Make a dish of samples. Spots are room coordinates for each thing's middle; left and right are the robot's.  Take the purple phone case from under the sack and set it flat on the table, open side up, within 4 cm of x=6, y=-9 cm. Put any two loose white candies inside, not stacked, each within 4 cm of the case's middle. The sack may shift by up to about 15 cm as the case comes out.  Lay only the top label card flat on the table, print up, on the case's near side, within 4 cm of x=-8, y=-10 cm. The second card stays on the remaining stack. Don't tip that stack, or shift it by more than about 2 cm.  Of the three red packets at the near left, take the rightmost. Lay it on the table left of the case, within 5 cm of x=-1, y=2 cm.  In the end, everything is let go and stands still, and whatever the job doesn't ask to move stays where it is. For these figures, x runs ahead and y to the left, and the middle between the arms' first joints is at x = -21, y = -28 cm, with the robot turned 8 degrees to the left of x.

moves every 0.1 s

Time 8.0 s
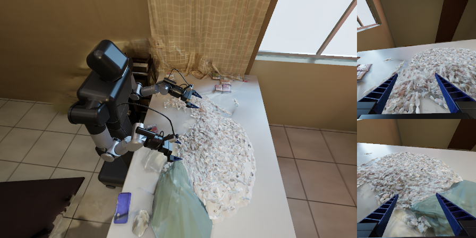C552 R504726364582558503505499400104e398723365 L541730465592528471470502405103e414724495

R496501497500501502500 L497501504500500501500
R492502495500501503500 L494502507501500503500
R484503488500503505500e495495475 L487504516502499505500
R476506483501504508500e493493466 L482505522502499507500e493493535
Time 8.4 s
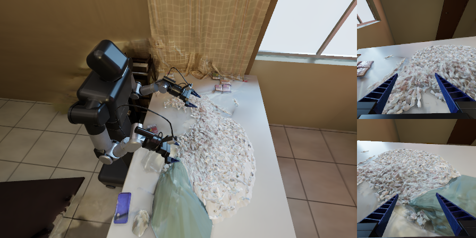C552 R498728360578563502502500400104e397722360 L537731469590534472470501405103e413724499

R472508481500504510500 L480507527502499508500e492490543
R472507480500505510500 L478507524503501508500
R472506480500505510500e495490472 L477507525502500509500
R471506479500505510500e493487466 L478506528503499509500
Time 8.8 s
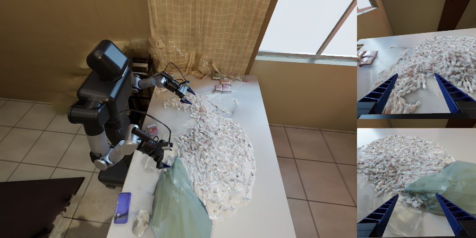C552 R486731353567574497495501400104e395719350 L528735480584547474470500405103e409720513

R470507479500504511500 L479506527503499508500
R471507480500504511500 L479506527503499508500
R472507479500505510500e489484470 L478506527502499509500
R472507479501505510500e483476460 L478506527502499509500
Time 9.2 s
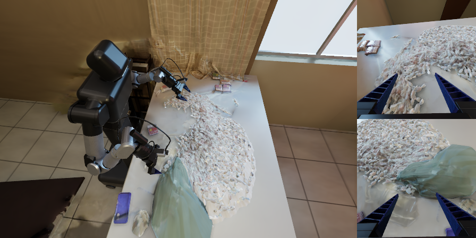C552 R474735345554584495488502401104e391713340 L519738491578558476471499404103e406715521

R471508478500505510500 L478506528503499508500
R471508478500506510500 L478506528503499508500
R470509480501510508500e479480479 L478507527503499509500
R471510478501513506500e475484487 L479507527503499509500
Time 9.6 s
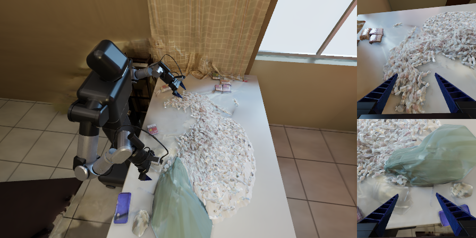C552 R463738337543590491478501403104e384706330 L510740501571567479472499404103e402711527

R471510480501515504500 L479506527502500509500
R471509480501518502500 L478507528502500509500
R470510482502518502500e469490501 L478508530503499509500
R471510481502518502500e468484497 L477508529503498509500
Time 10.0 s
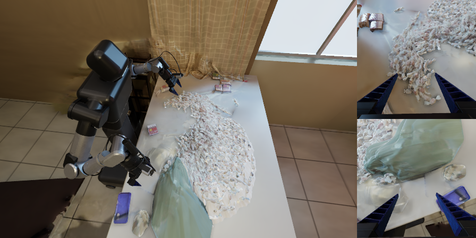C552 R451742329536592484454502411104e372703331 L501743512561577481472499404103e399705534

R470509480501518502500 L478507528503498509500
R471509480501518502500 L478508528503499509500
R472511482502519501500e474488505 L478508528502499509500
R471513481502519501500e473483502 L477508528502499509500
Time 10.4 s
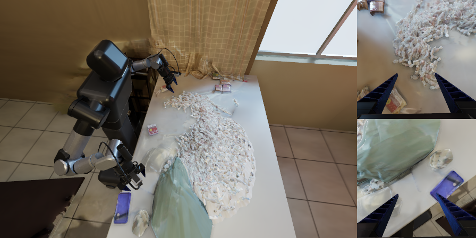C552 R439746321529593477431504427104e361699333 L492746523551585485473499404103e397700538

R470515481501518503500 L477507528503499509500
R472516481501519503500 L477507528503499509500
R473518483502519502500e483491506 L478507528502499509500
R473518483502519501500e483488504 L477507528502499509500
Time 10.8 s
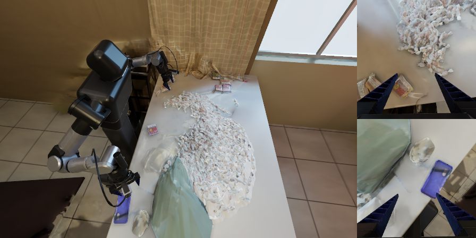C552 R426753313519594472412503452104e353696337 L482749535538592489474499403103e395695542

R474517484502518502500 L477507528503499509500
R477515486502518502500 L478507526503499509500
R487508492501511501500 L487504516501499506500
R489506494501511501500e498493494 L489503514501499506500
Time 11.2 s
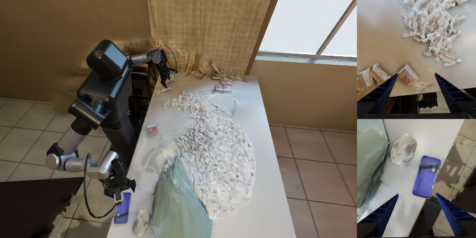C552 R419758308511595471404502472104e350696339 L474752544528596492475499403103e394691544

R489507493502514502500e499491492 L487504516502499507500
R490507494501510502500 L489504512501499505500
R493505496501510501500 L490504509501500505500
R493505497501511501500 L491503510501500506500
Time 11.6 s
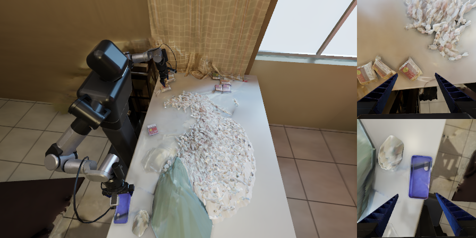C552 R414761306504596471401501489104e351694337 L470753549520598494476500403103e395688546

R495504496501509501500e501493492 L492502509501499506500e505486508
R497502498501506500500e499488489 L495502505501499504500e503487507
R496501498500503501500 L495502505501500504500
R497502500501503501500 L495502504501500504500
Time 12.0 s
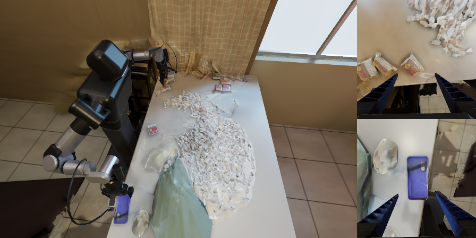C552 R413761306501596472400501497104e351692335 L468753552515599496476499403103e397685548

R498502499501503501500 L496502505501500504500
R499501499500503500500e500490492 L495502505501500504500
Re499487490 L496501504501500504500e504489505
R498501500 L497501503501500503500e504488506
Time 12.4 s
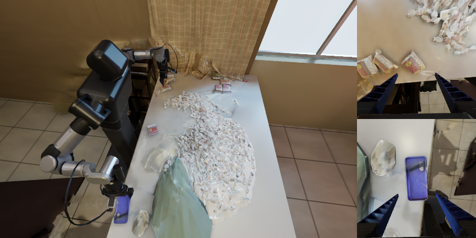C552 R413762305500596472400500501104e351689333 L467754553509600498476500403103e399682549

L497501503
L498501501
hold
hold
R500502501 L499502500500497500500
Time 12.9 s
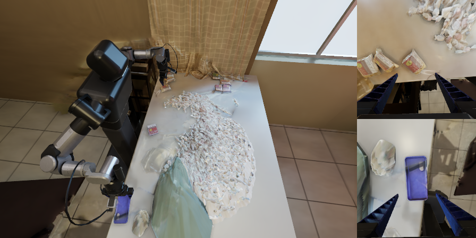C552 R413762305500596472400500500104e351689333 L466754554509600498477500403103e400681550

R500505502 L499504501500494500500
R499506502 L499508502500488500494
R499507503e500495497 L499511502499483500494
R500510504500499500500e500496497 L499513502499482500492
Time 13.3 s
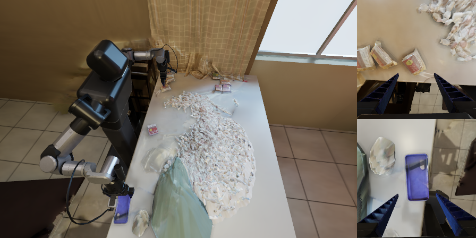C552 R413765306501596472400501500104e351689333 L466757555509600499497500400097e399683549

R498513505 L499513502500482500495
R498515506 L499513502500481500493e501505498
R499516506 L499513502500481500495e502505498
R500514504 L498513503500481501493
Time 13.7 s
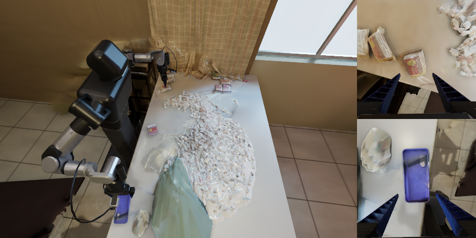C552 R413770308500596472400500499104e351690334 L465763556508600502526500404089e399686547

R500511503 L499513502500481500495
R500510502500499500500 L500516502500484500494
R500510502 L499520500499487500500
R500508502 L500522500499493500500
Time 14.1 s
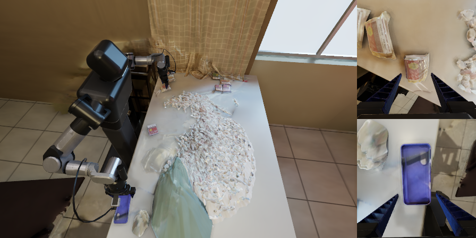C552 R413774309500596472400500498104e351692335 L465770556508600503547499412082e400691545

R501504501 L500522500
R501503500 L500515500
R500503500 L499509499
R500502500501500500460 L500503500500499500460
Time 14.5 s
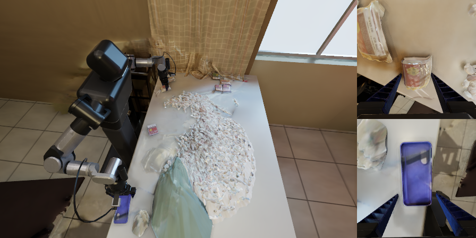C552 R413775309500596472400500498104e351692335 L465775556508600503547499412082e401693544

R500501500501500500460 L500501500500499500460
R500500499500500500472 L501500500500500500475
R500500499499500500483 L500500500500500500491
R500500499500500500483 L500500500500500500494
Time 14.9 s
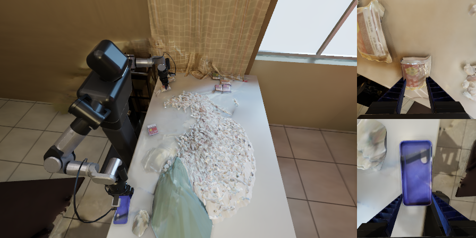C552 R413776309500596473400500498080e351692335 L465775556508600503548499412049e401693544

R501500501500500500483 L500500500500500500494
L500500500500500500494
R500490500 L500490500500500500504
R500479501 L500480500
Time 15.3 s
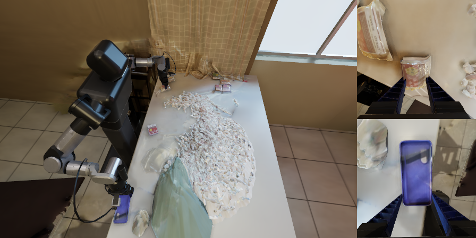C552 R413773310500596473400500499080e351692335 L465773556507600503548499412049e400692544

R500474498 L501474501
R500474499 L501474501
R500484499 L501484501
R500495499 L501494501
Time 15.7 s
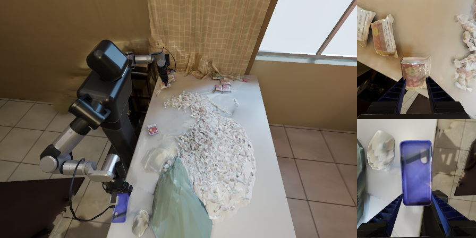C552 R413765309501596472400500498080e350689333 L465765556508600503548499412049e400689546

hold
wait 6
R502500503 L500500494
R504500508 L501500489
R508500517 L501502478500501500500
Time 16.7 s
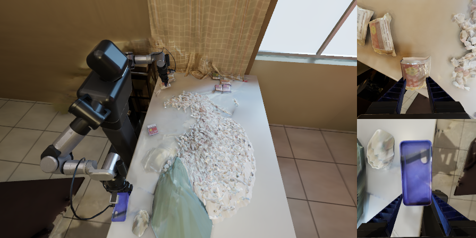C552 R413765311500596472400499499080e351689333 L465764553508600504548499412049e400689546

R510500524 L501502469500502500500
R513500529e511504494 L503501464500503500500
R514500530e514503491 L503501464e505501500
R513500529501496500490 L503501463500503500500e506499501
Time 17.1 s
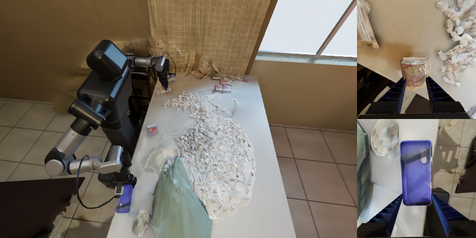C552 R418765322500596472400500499080e356692330 L466765539508600504547500412049e400691545

R513500531501494500490 L503501464500503500500
R513500531500493500490 L503501463500503500500
R514500532501492499490e521504490 L503501462
R514501532501492499490e523502488 L503501463e514501501
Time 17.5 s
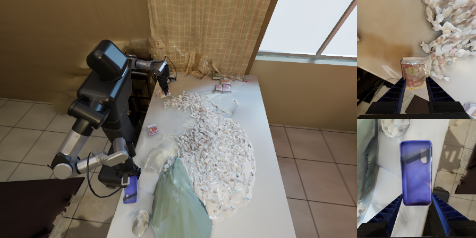C552 R423765334503596472401500490080e363695328 L467765524508600504545500411049e404694543

R513500530500491500490 L503501463499503500500e516498502
R513500531501490500490 L502500464500504500500
R513500532501490500490e528509495 L502500464
R513501532501488500490e532506493 L503501462499503500500
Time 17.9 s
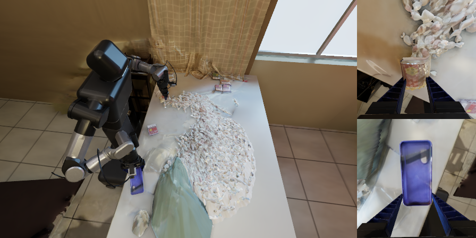C552 R429765347506596473403500476080e373699327 L467765509507600504543500410049e411696542

R513500530500486500490 L503501462e524501497
R512500530500485500490 L503500463e527498498
R513501533501483500490 L503500464500503500500
R512501532501483500490e539500495 L503501464500503500500
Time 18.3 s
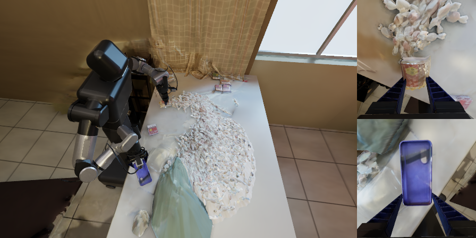C552 R434765359512596476411500455080e385703327 L468765495507600503541500409049e421698539

R512500531500483500490e544496494 L503501463500503499500e527506488
R512500529499483500490 L502507466e525502490
R512501529500483500490 L502514471
R512501530500483500490 L501520480
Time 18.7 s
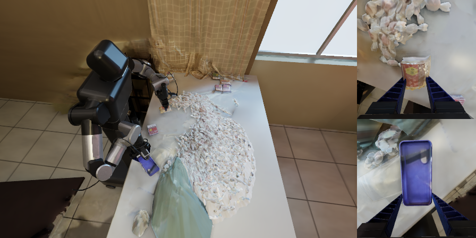C552 R438765370517596479422500437080e400702327 L469768483509600503539500408049e429701534

R512501530500484500490e540498510 L501522488e508502494
R512501530500483500490 L500516495e508496500
R512501530500483500490 L500509500
R512501530500484500490 L500504500500501500529
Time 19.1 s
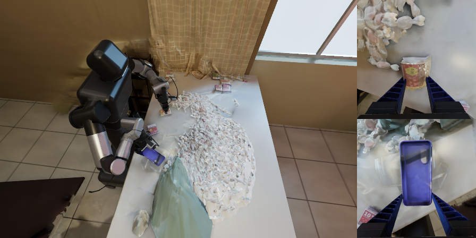C552 R444765384522596484442500418080e415703333 L469775480508600503539499408054e431701532

R512501530500484500490e535495516 L501502500500501500529
R512501530500484500490e537491516 L500501500500500500518e507493503
R513500529499483499490 L500501499e508491504
R512501529499483500490 L501494500500502500500
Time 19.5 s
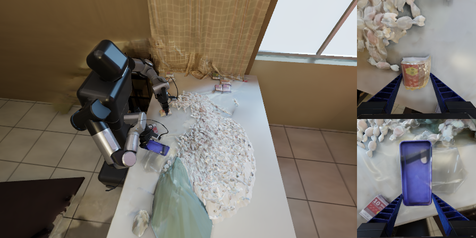C552 R449765395525596489461500408080e427702339 L469775480508600503539500408076e432699533

R512501530500484500490 L500487499
R512501530500484499490e530486518 L503478501500506500500
R511501530500483500490e532482519 L504473501500512500500
R514500528499483499490 L511481505501515500494e518474509
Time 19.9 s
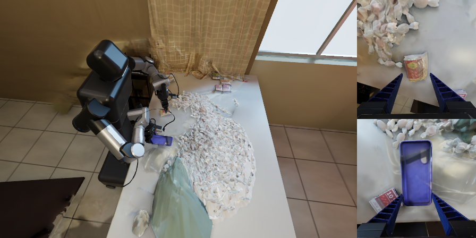C552 R454766409527596497488500401080e439698348 L469766480507600502526500403076e436694535

R513500528500484500490 L514491507501518501494e517474508
R512501529500484500490 L516498511501518501492
R513501530500485499490e521486522 L516501512500517501495
R511501530500484500490e521484523 L516502513501517501494
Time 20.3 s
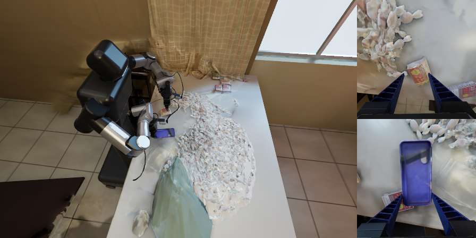C552 R459766422527596504512501401080e446694356 L476765485506600500497501400067e440687538

R514500528499483499490 L517501513501517501500
R512501529499484499490 L517501512501518501493
R512501529500485500490 L517501513501517500495
R512501529500485500490 L515501512501517501494
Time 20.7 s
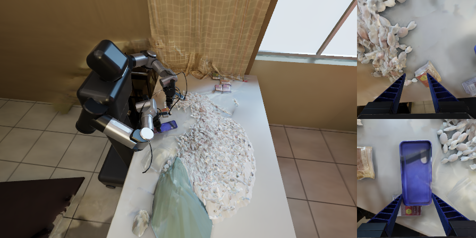C552 R464766434525596510536500407080e450691365 L482765489505600500468501405059e443684538

R513500529500485499490 L515501512501517501495
R511502527500487500490 L515501510500517501493
R511505523499489500490 L513501510501517501495
R507504513499494499490 L508500507501509500500
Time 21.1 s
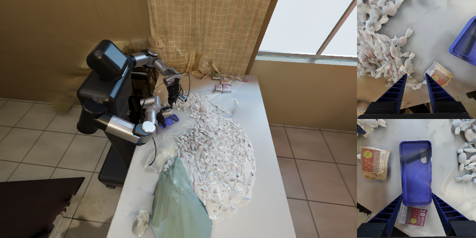C552 R468767444523596514552500414080e453689373 L487765493503600499446501416052e445682537

R505507509500497500490 L507500505500509500500
R505510511500496500490 L508501506500514501500
R503508508 L507500506501509501500
R502508505 L506500505501509500492
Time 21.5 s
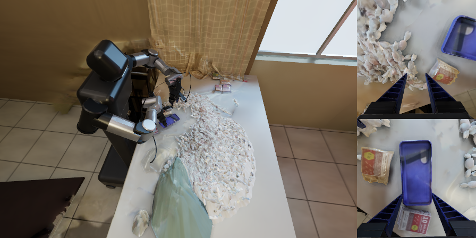C552 R469770447523596515555500417080e452689376 L490766495502600499433501426052e446681537

R502509504 L505500504501512500492
R501510503 L505500505500510501495
R501509502 L506500505500509501495
R500507501 L506500505501510500500
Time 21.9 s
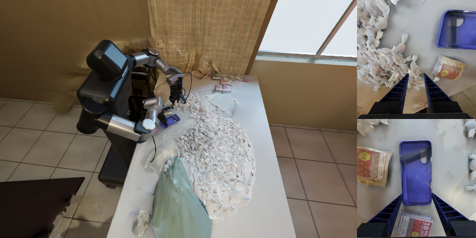C552 R470773449523596515555500417080e452691378 L492766496501600500419500441041e447680536

R500507500 L505500504501511500500
R499505500 L503500503500506500500
R499504501 L504500503500507500500
R500503501e502496503 L505500504501513501500
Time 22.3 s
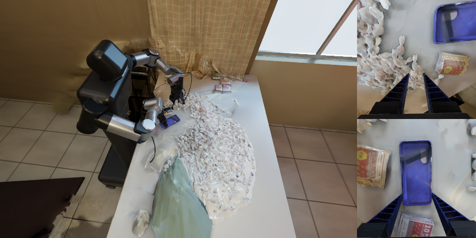C552 R470775449523596515555500417080e451691378 L493766497500600500411500455040e448680536

R500503501500500500519e503495502 L504500503501509501495
R502501500500500500519 L502500502500503500495
R501501499500500500514
hold
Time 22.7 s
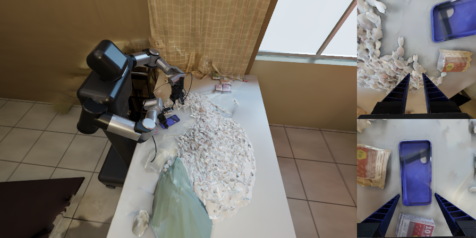C552 R470776449523596515555500417097e452690378 L494766498500600500408500460036e449679536

hold
hold
hold
hold
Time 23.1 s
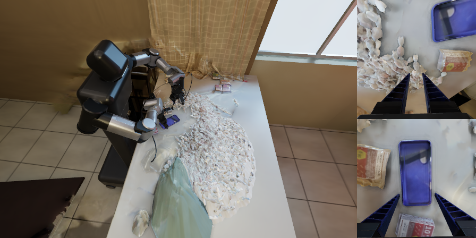C552 R470776449523596515555500417097e452690378 L494766498500600500408500460036e449679536

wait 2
R500495499 L501506500
R500490499 L501512500
R498483494 L500520499
R497479488500501501500 L499525500
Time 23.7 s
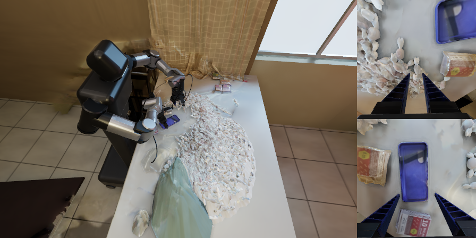C552 R470772447523596515555500417097e453688376 L495770498500600500408500460036e449681535

R496477482 L498519500
R496477479500501501500 L499511501
R495478476 L500505500500500500473
R495478476500501500500 L499502501500500500473
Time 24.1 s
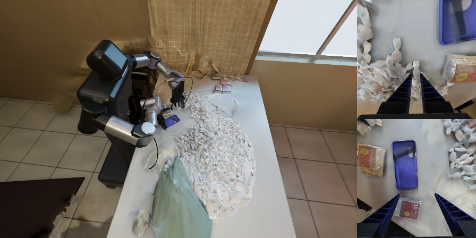C552 R469763438522597514553500415097e454684367 L495775498500600500408500460023e449684533

R495479475 L499501500500501500485
R495481478500501501500 L499501500500500500493
R496487486 L499501500500500500493
R497487487 L499491500500500500493
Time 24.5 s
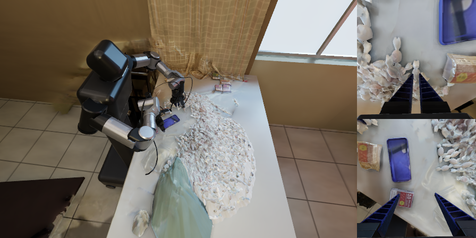C552 R467755428521597513552500414097e454680358 L495775498500600500408500460016e449683534

R496484481 L499481500
R498488486499500500500e497497487 L502481500
R498494495e498501496 L502487499
R497498499 L501491499
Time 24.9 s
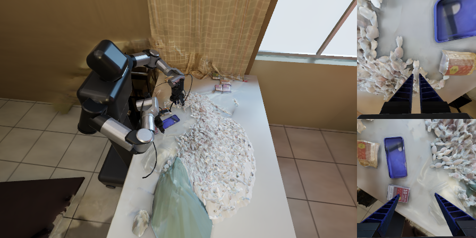C552 R466752423521597512552499414097e453678353 L494769498500600500408500460016e449681535

R498498499 L501492499
R499498498 L501492499
R498498498 L501492499
R498498498 L502492499
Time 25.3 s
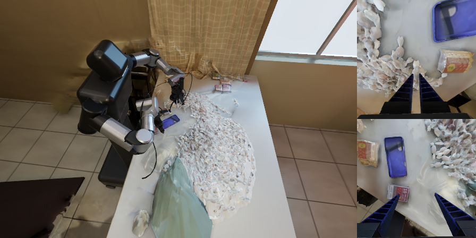C552 R466751422521597512552499414097e453678353 L494767498500600500408500460016e449680536

R499498499 L502495500
R499499499 L501498500
hold
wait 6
R499500495500501501500 L500499497500498500490
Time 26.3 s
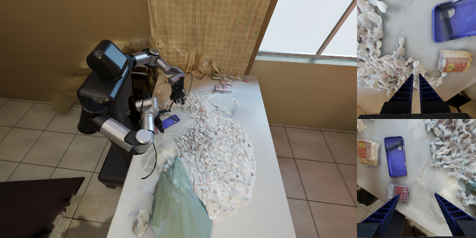C552 R465751422521597512552499414097e453677351 L494766498500600500409500459016e449679536

R498499490 L499500494500495500490
R497497481500502500500 L498500487500489500490
R496496473 L496500483500484500490
R495496468500502501500 L496500480500483500490
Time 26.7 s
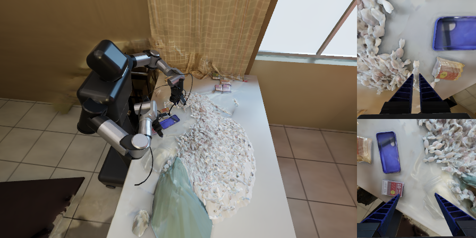C552 R464749412521597511549499413097e449675343 L493766493499600500419500442016e450681533

R494496467500503501500 L496500480500482500490
R495496467 L497500480500482500490
R495496468500502501500 L496500480500482500490
R495495467500503501500 L496500480500482499490
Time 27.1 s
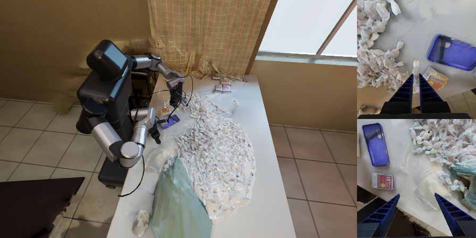C552 R462748397520598510546499411097e441671330 L490766484499600500439500421016e452685529

R495495467500503501500e474492471 L496500480500482499490
R494496467e472492473 L496500479499481500490
R495496467500503501500 L496500479499481500490
R495496467500503501500 L496500480500482500490
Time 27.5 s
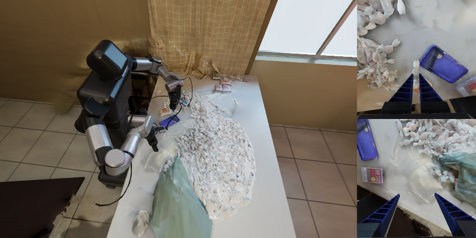C552 R460746383519598508543500410097e429665319 L488766476499600500465500406016e453689525

R495496467500503500500 L496500480500482500490
R495496466 L497500480500482500490
R495495466500503501500 L496500480500482500490e507501490
R496495466500504501500 L496500481500482499490e507499492
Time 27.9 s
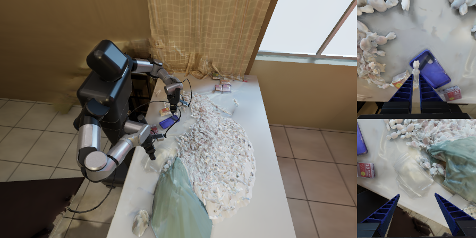C552 R457744368518598508540500408097e417656312 L486766468499600500494500400016e455692521

R497496467 L496501483500483499490
R498498480 L497501489500491500490
R499499483499503501500 L498505491500495500490
R499498481e486491497 L498508490500493500490e505499495
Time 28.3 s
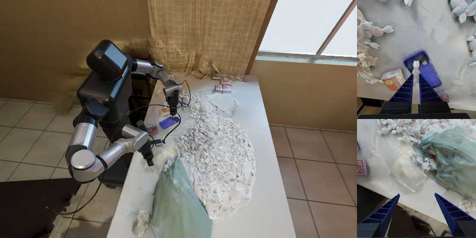C552 R456743359517598507538500407097e408649309 L485767462500600499510499400016e456693518

R500498482 L497508492500495501490e505496496
R499498486500503500500 L499509496
R499499487 L499510496
R500499488 L499510496
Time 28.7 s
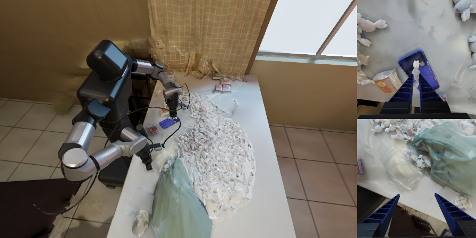C552 R455742353517598506536500407097e404645309 L484771460500600499513499401016e457693516

R500499493500502500500 L499508498
R500500494 L499507499
R500500494 L499506499
R500500493500502501500 L499506500e502497500
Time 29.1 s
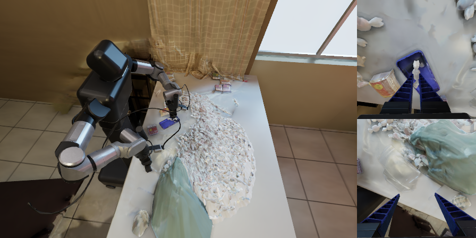C552 R454742351517598506535500406097e402644309 L484772459500600499513499401016e456694515

R500500493 L499507500e502497500
R501499493 L501505501
R501499495499502500500 L500504500
R501500497 L501502499500500499515
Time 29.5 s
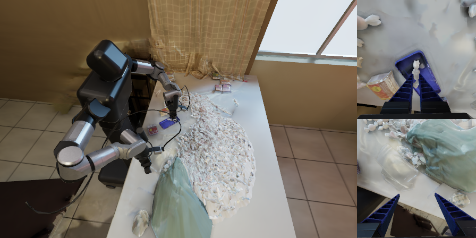C552 R454741348516599505532500405097e401643309 L484774459500600499513499401018e457694515

L500502500500500500515
L499501500500500500511
hold
hold
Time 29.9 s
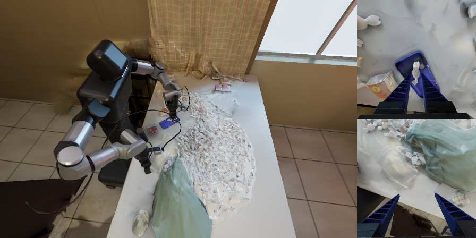C552 R454741348516599505532499405097e401643309 L484774459500600499513499401030e457694515

hold
L500494499
L500486499
L504480490500505500500
L507479481500509500500
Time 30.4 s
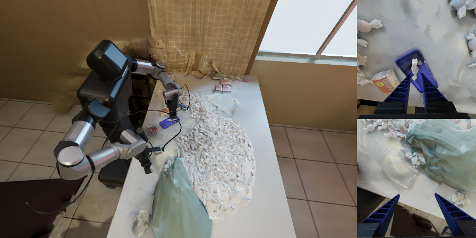C552 R454741348516599505532499405097e401643309 L484770458499600500510500401030e458692515

L508487471500511500500
L509496468500513500500
L509500466500515500500
L510500467500514499500e515492467
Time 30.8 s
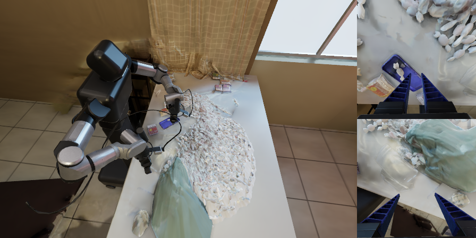C552 R454741348516599505532499405097e401643309 L487767445499600499490499401030e464691503

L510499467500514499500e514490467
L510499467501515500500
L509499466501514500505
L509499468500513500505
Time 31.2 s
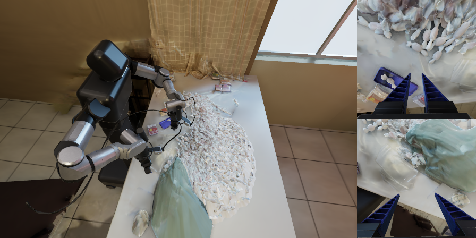C552 R454741348516599505532499405097e401643309 L491767431500600500468500405032e468688488

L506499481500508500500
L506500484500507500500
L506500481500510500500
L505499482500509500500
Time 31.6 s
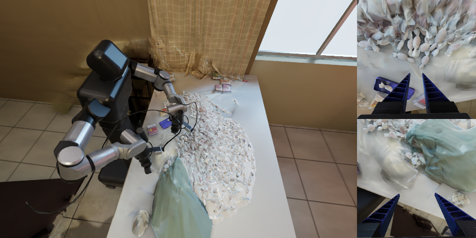C552 R454741348516599505532499405097e401643309 L493767422499600499454499411034e469686478

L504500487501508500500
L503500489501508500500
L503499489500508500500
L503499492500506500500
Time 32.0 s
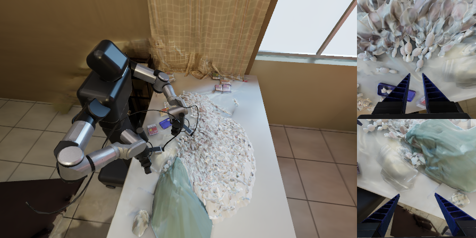C552 R454741348516599505532499405097e401643309 L495767417499600500442500418034e468684470

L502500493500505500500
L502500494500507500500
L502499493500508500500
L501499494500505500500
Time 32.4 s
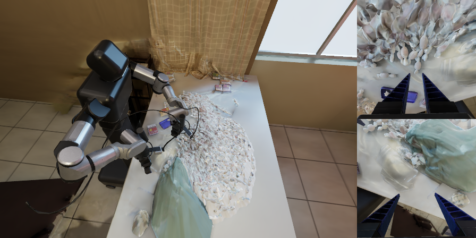C552 R454741348516599505532499405097e401643309 L495767414499600500434500425034e468683467

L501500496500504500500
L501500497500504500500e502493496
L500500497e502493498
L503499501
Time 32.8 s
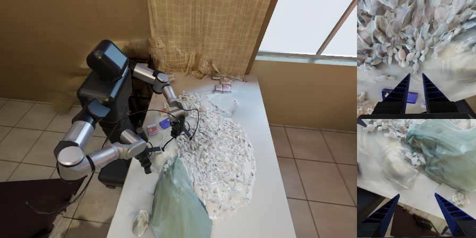C552 R454741348516599505532499405097e401643309 L495767413499600500431499427034e468682465

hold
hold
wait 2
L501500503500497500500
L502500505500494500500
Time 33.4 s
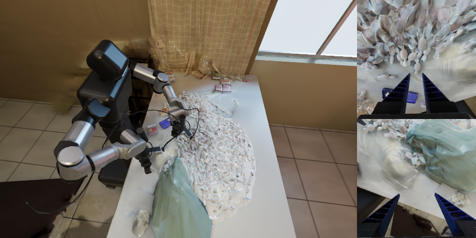C552 R454741348516599505532499405097e401643309 L496766414500600500434500425034e469682467

L504500510500489500500
L505500514500484500500
L506500517500482500500
L506500517500482500500
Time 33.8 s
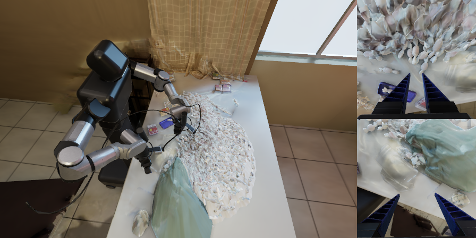C552 R454741348516599505532499405097e401643309 L499767420500600500454500411034e470682472

L506500518500481500500
L506500517499481500500
L506500517499481500500
L506500517500481500500
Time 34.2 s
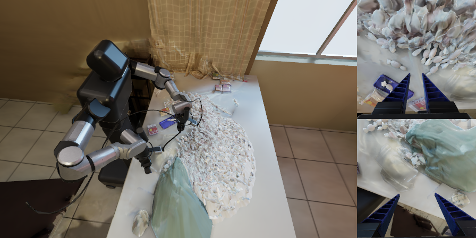C552 R454741348516599505532499405097e401643309 L502767427500600500482500402034e470683479

L506500516500482500500
L506499516500481500500
L505499515500481501500
L505500513499481501500
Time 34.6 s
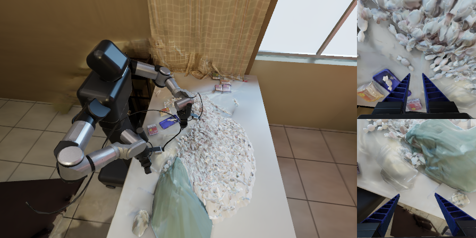C552 R454741348516599505532499405097e401643309 L505766434500600500511500401034e471684484

L504500511499481500500
L503500510500481500500
L501500504500490500500
L502500505500490500500
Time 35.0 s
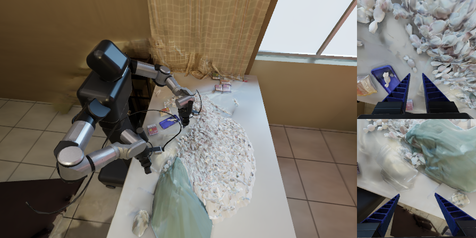C552 R454741348516599505532499405097e401643309 L506767437500600500534500406034e470684488

L502500506500485500500
L502500506500489500500
L501499504500488500500
L502499505500483500500
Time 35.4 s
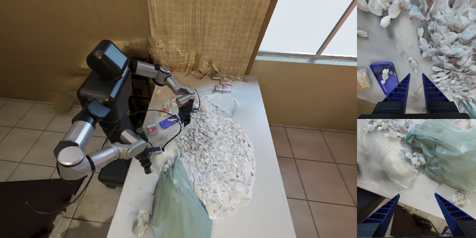C552 R454741348516599505532499405097e401643309 L507767439500600500553500415034e470685490

L501500504499490500500
L501500503499491500500
L501500503500486500500
L501500502500490500500
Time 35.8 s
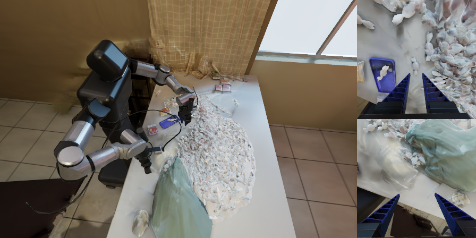C552 R454741348516599505532499405097e401643309 L508767440500600499566500425034e469685491

L500500501500495500500
hold
hold
hold
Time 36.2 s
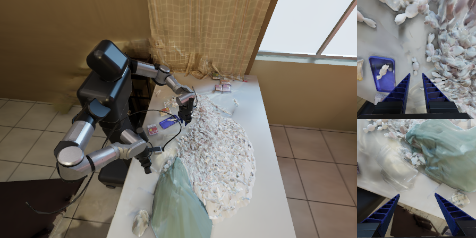C552 R454741348516599505532499405097e401643309 L508767441500600499569500428034e469686492

hold
L500505501500501500500
L500510501500502500500
L500519501500502500500
L499525501500502500500
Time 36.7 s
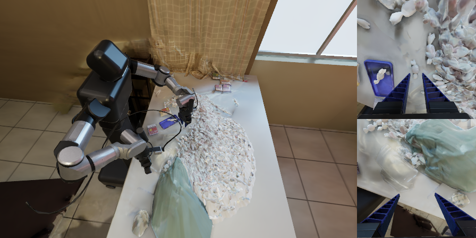C552 R454741348516599505532499405097e401643309 L508772441500600499567499426034e469687491

L498519502
L499511501
L500505499500500500474
L499502500500500500474
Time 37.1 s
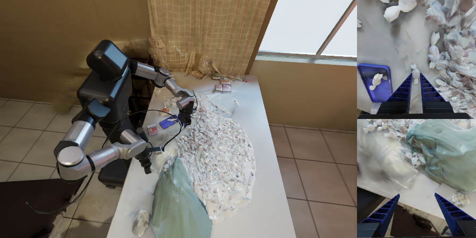C552 R454741348516599505532499405097e401643309 L508776441500600499567499425019e468689490

L500501500500500500486
L500501500500500500494
L500501500500500500494
L500501500500500500494
L500491500
L500480500
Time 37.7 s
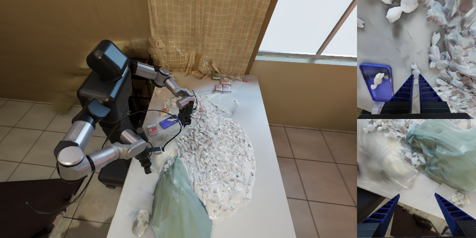C552 R454741348516599505532499405097e401643309 L508774442500600500567500426016e468688491

L501474499
L501474497
L500485498
L501494498
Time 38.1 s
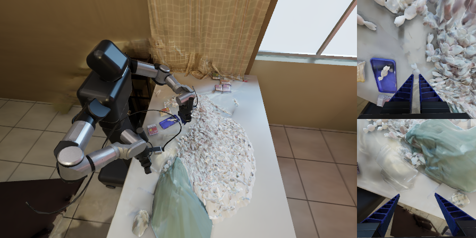C552 R454741348516599505532499405097e401643309 L508766441500600499566499425016e469685493

hold
hold
L494499501500503500490
L488499503500507500490
L476501506500512500490
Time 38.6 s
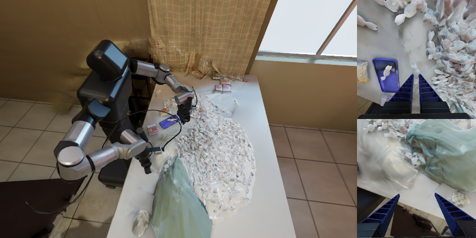C552 R454741348516599505532499405097e401643309 L505766442501600499561499421015e469686496

L467501509500516500490
L464502509500518501490
L464502509501518501490
L464501509501518500490
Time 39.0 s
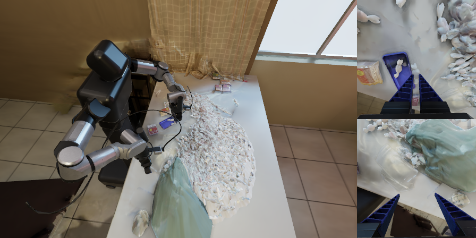C552 R454741348516599505532499405097e401643309 L490766446500600500539500408015e466687505

L464501509500518500490
L467503509500517500490
L471504507500515500490
L479503505500510500490
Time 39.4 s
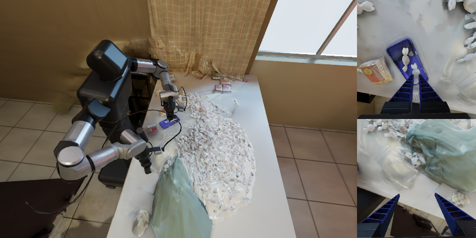C552 R454741348516599505532499405097e401643309 L478767450500600500518500402015e463688512

L486507503500505500490
L490510502500503500490
L490510502500503501490
L493506501
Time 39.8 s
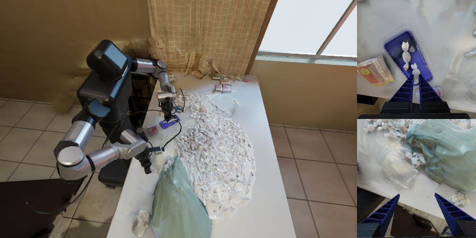C552 R454741348516599505532499405097e401643309 L474771451500600500514500401015e461689513

L496506501
L498507500
L497508500
L497508500
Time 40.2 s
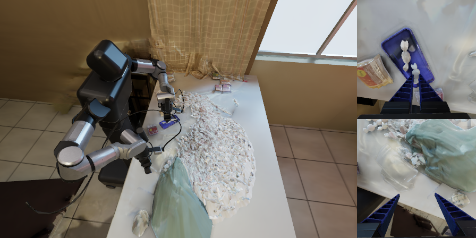C552 R454741348516599505532499405097e401643309 L473773452500600500513500401015e461690513

L498505501
L499504500
L500504500
L499503500500500500515
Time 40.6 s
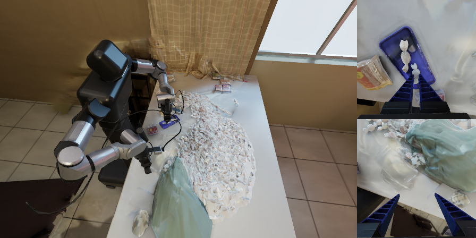C552 R454741348516599505532499405097e401643309 L473775452500600500513500401017e460691513

L499502500500500500515
L499501499500500500511
hold
hold
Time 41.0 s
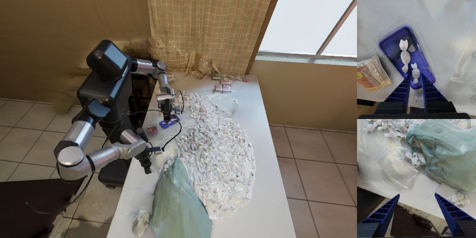C552 R454741348516599505532499405097e401643309 L473775452500600500513500401029e460691513

hold
L500494500
L500487500
L496480497499505499500
L493478494499510499500
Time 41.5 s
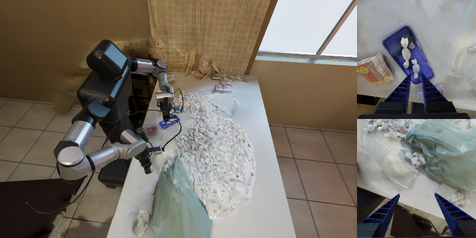C552 R454741348516599505532499405097e401643309 L471770451500600500509500400029e461689513

L487486491500515500509
L485494489500518500509
L481499488500520500510
L482499489500519500507
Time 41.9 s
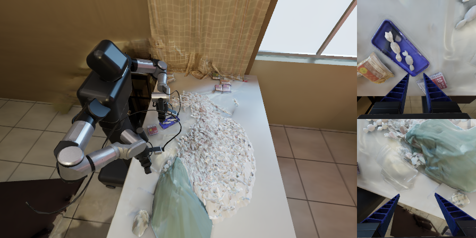C552 R454741348516599505532499405097e401643309 L466767448500600500486500401040e463688511

L482499489500519500509
L483499489500520500506
L482499489500520500509
L483499490500519500506
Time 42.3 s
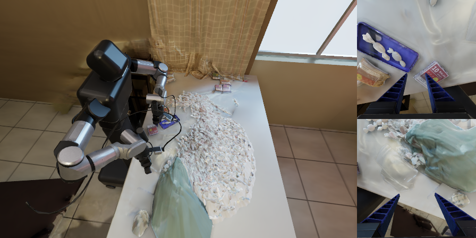C552 R454741348516599505532499405097e401643309 L457767443499600500455500411052e465689505

L484499491500519500509
L486499492500519499506
L487499492500519500509e508493487
L488499493500519500506e508492487
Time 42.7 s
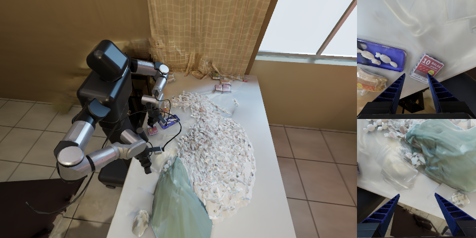C552 R454741348516599505532499405097e401643309 L452767440499600500432500427063e466688500

L494499496500511500500
L494499496500512500506
L493499496500515500506
L494499497500511500500
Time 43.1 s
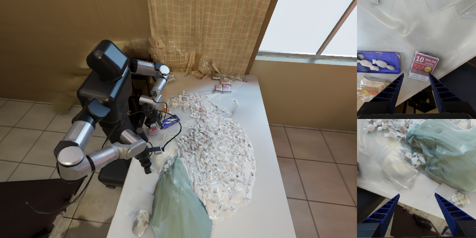C552 R454741348516599505532499405097e401643309 L449767439499600501420500440070e468687497

L495499497500512500506
L494499496499516500506
L495500496499511500500
L496500497500510500505
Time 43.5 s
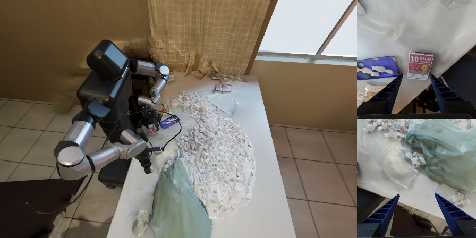C552 R454741348516599505532499405097e401643309 L447767438499600500410500456076e469686495

L496499497500514500505
L497499498500510500500
L497499499500505500500
L498500499
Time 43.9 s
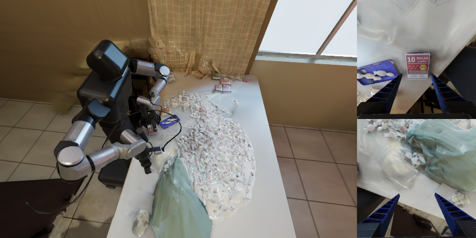C552 R454741348516599505532499405097e401643309 L447767437500600501406500467080e469686493

hold
Le502495499
Le502495499
hold
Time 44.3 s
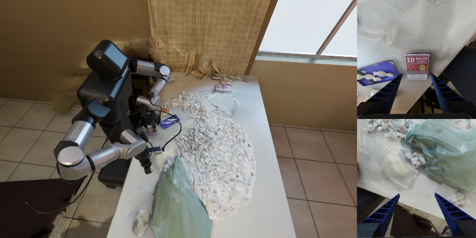C552 R454741348516599505532499405097e401643309 L446767437500600500405500468080e470685493

hold
hold
L500503500
L499507499
L499512498
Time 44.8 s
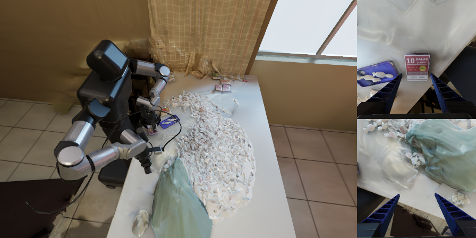C552 R454741348516599505532499405097e401643309 L446769437500600500405500468080e469686493

L498514498499500501500
L499510499
L500505500
L500502500500500500492
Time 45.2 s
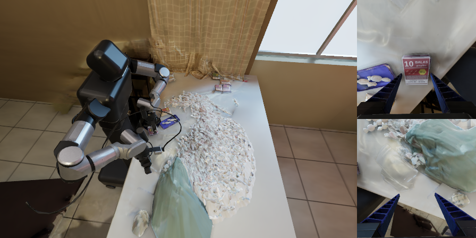C552 R454741348516599505532499405097e401643309 L446772437499600500405499468078e468687493

L500501499500500500492
L500501499500500500475
L500501499500500500479
L500501500500500500487
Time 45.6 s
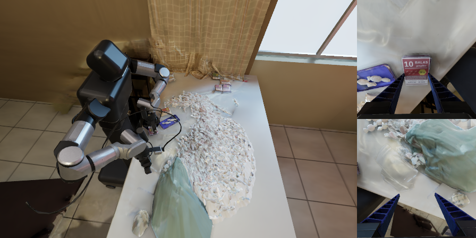C552 R454741348516599505532499405097e401643309 L446772437499600500405499468066e469687493

L500500500500500500487
L500500500500500500487
L500497500
L500494501
L499487506
L499483511
L498484514
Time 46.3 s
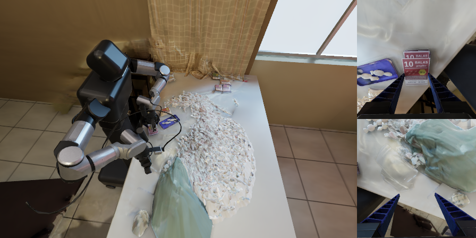C552 R454741348516599505532499405097e401643309 L445768439499600500405499468066e469685495

L497487515
L498489514
L499491511
L499494507
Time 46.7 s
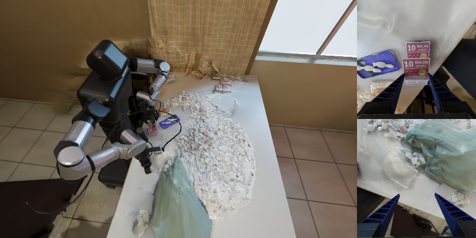C552 R454741348516599505532499405097e401643309 L445764445499600500405499468066e469682500

L499496504
L500497502
L501498501
L501498501
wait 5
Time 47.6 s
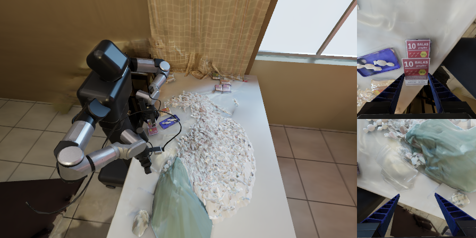C552 R454741348516599505532499405097e401643309 L444763446499600500405499468066e469681502

hold
L500502505
L500504511500501500490
L498508522500503501490
L498511531500504501490
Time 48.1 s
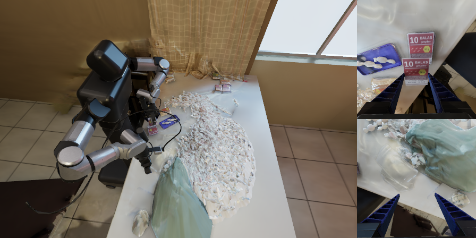C552 R454741348516599505532499405097e401643309 L445765452499600500404499471066e468680508

L497512532501504501490
L496511526500503501490
L497509518500502500490
L497510513
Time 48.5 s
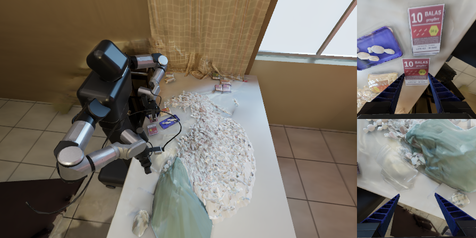C552 R454741348516599505532499405097e401643309 L445769462499600500403499475066e464679517

L497511509
L498511508
L499509506
L499508505
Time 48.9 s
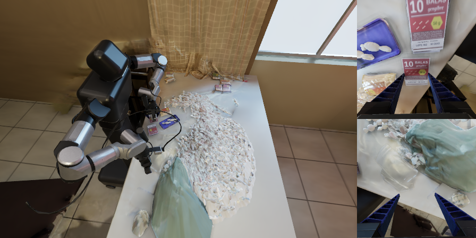C552 R454741348516599505532499405097e401643309 L445772464499600500403499475066e463679519

L500508504
L500508504
L499507503
L499506502
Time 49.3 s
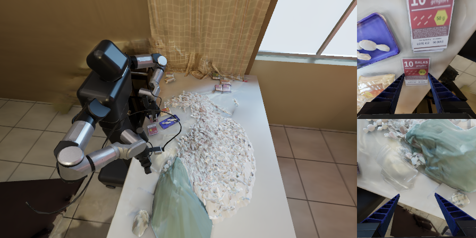C552 R454741348516599505532499405097e401643309 L445775465499600500403499475066e462680520

L499506501
L499504500500501501515e496505502
L499503500500501501515
L500501500500499500510
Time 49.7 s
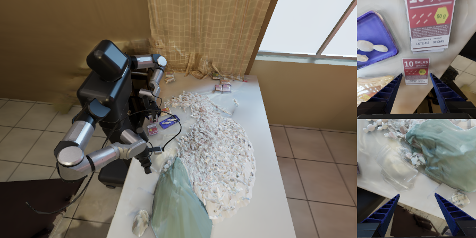C552 R454741348516599505532499405097e401643309 L445776465498600500403498476078e461682520

hold
hold
hold
L502492500
L504484500
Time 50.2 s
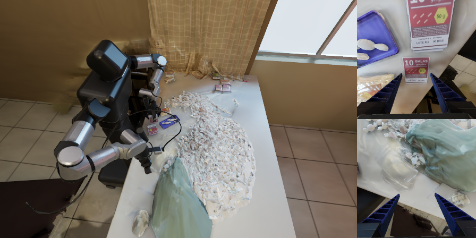C552 R454741348516599505532499405097e401643309 L445775466498600500403498475079e461681521

L515467499
L524455499
L533451497
L534453497
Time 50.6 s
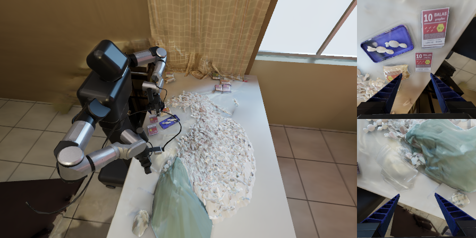C552 R454741348516599505532499405097e401643309 L454756466497600500403497475079e464668523

L526466498
L518480499e499490503
L508491500e499499502
L503498500
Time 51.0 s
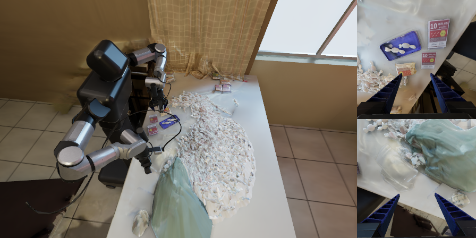C552 R454741348516599505532499405097e401643309 L460749465499600500403499475079e464663524

hold
hold
hold
hold
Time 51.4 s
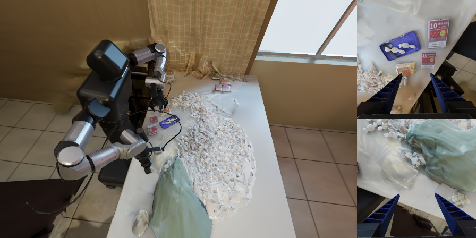C552 R454741348516599505532499405097e401643309 L460749465499600500403499475079e464663524

hold
hold
hold
hold
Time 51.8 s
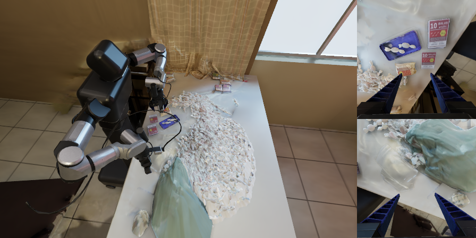C552 R454741348516599505532499405097e401643309 L460749465499600500403499475079e464663524

hold
hold
hold
hold
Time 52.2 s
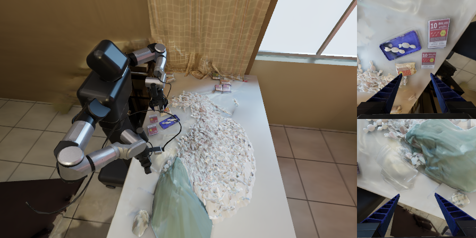C552 R454741348516599505532499405097e401643309 L460749465499600500403499475079e464663524

done
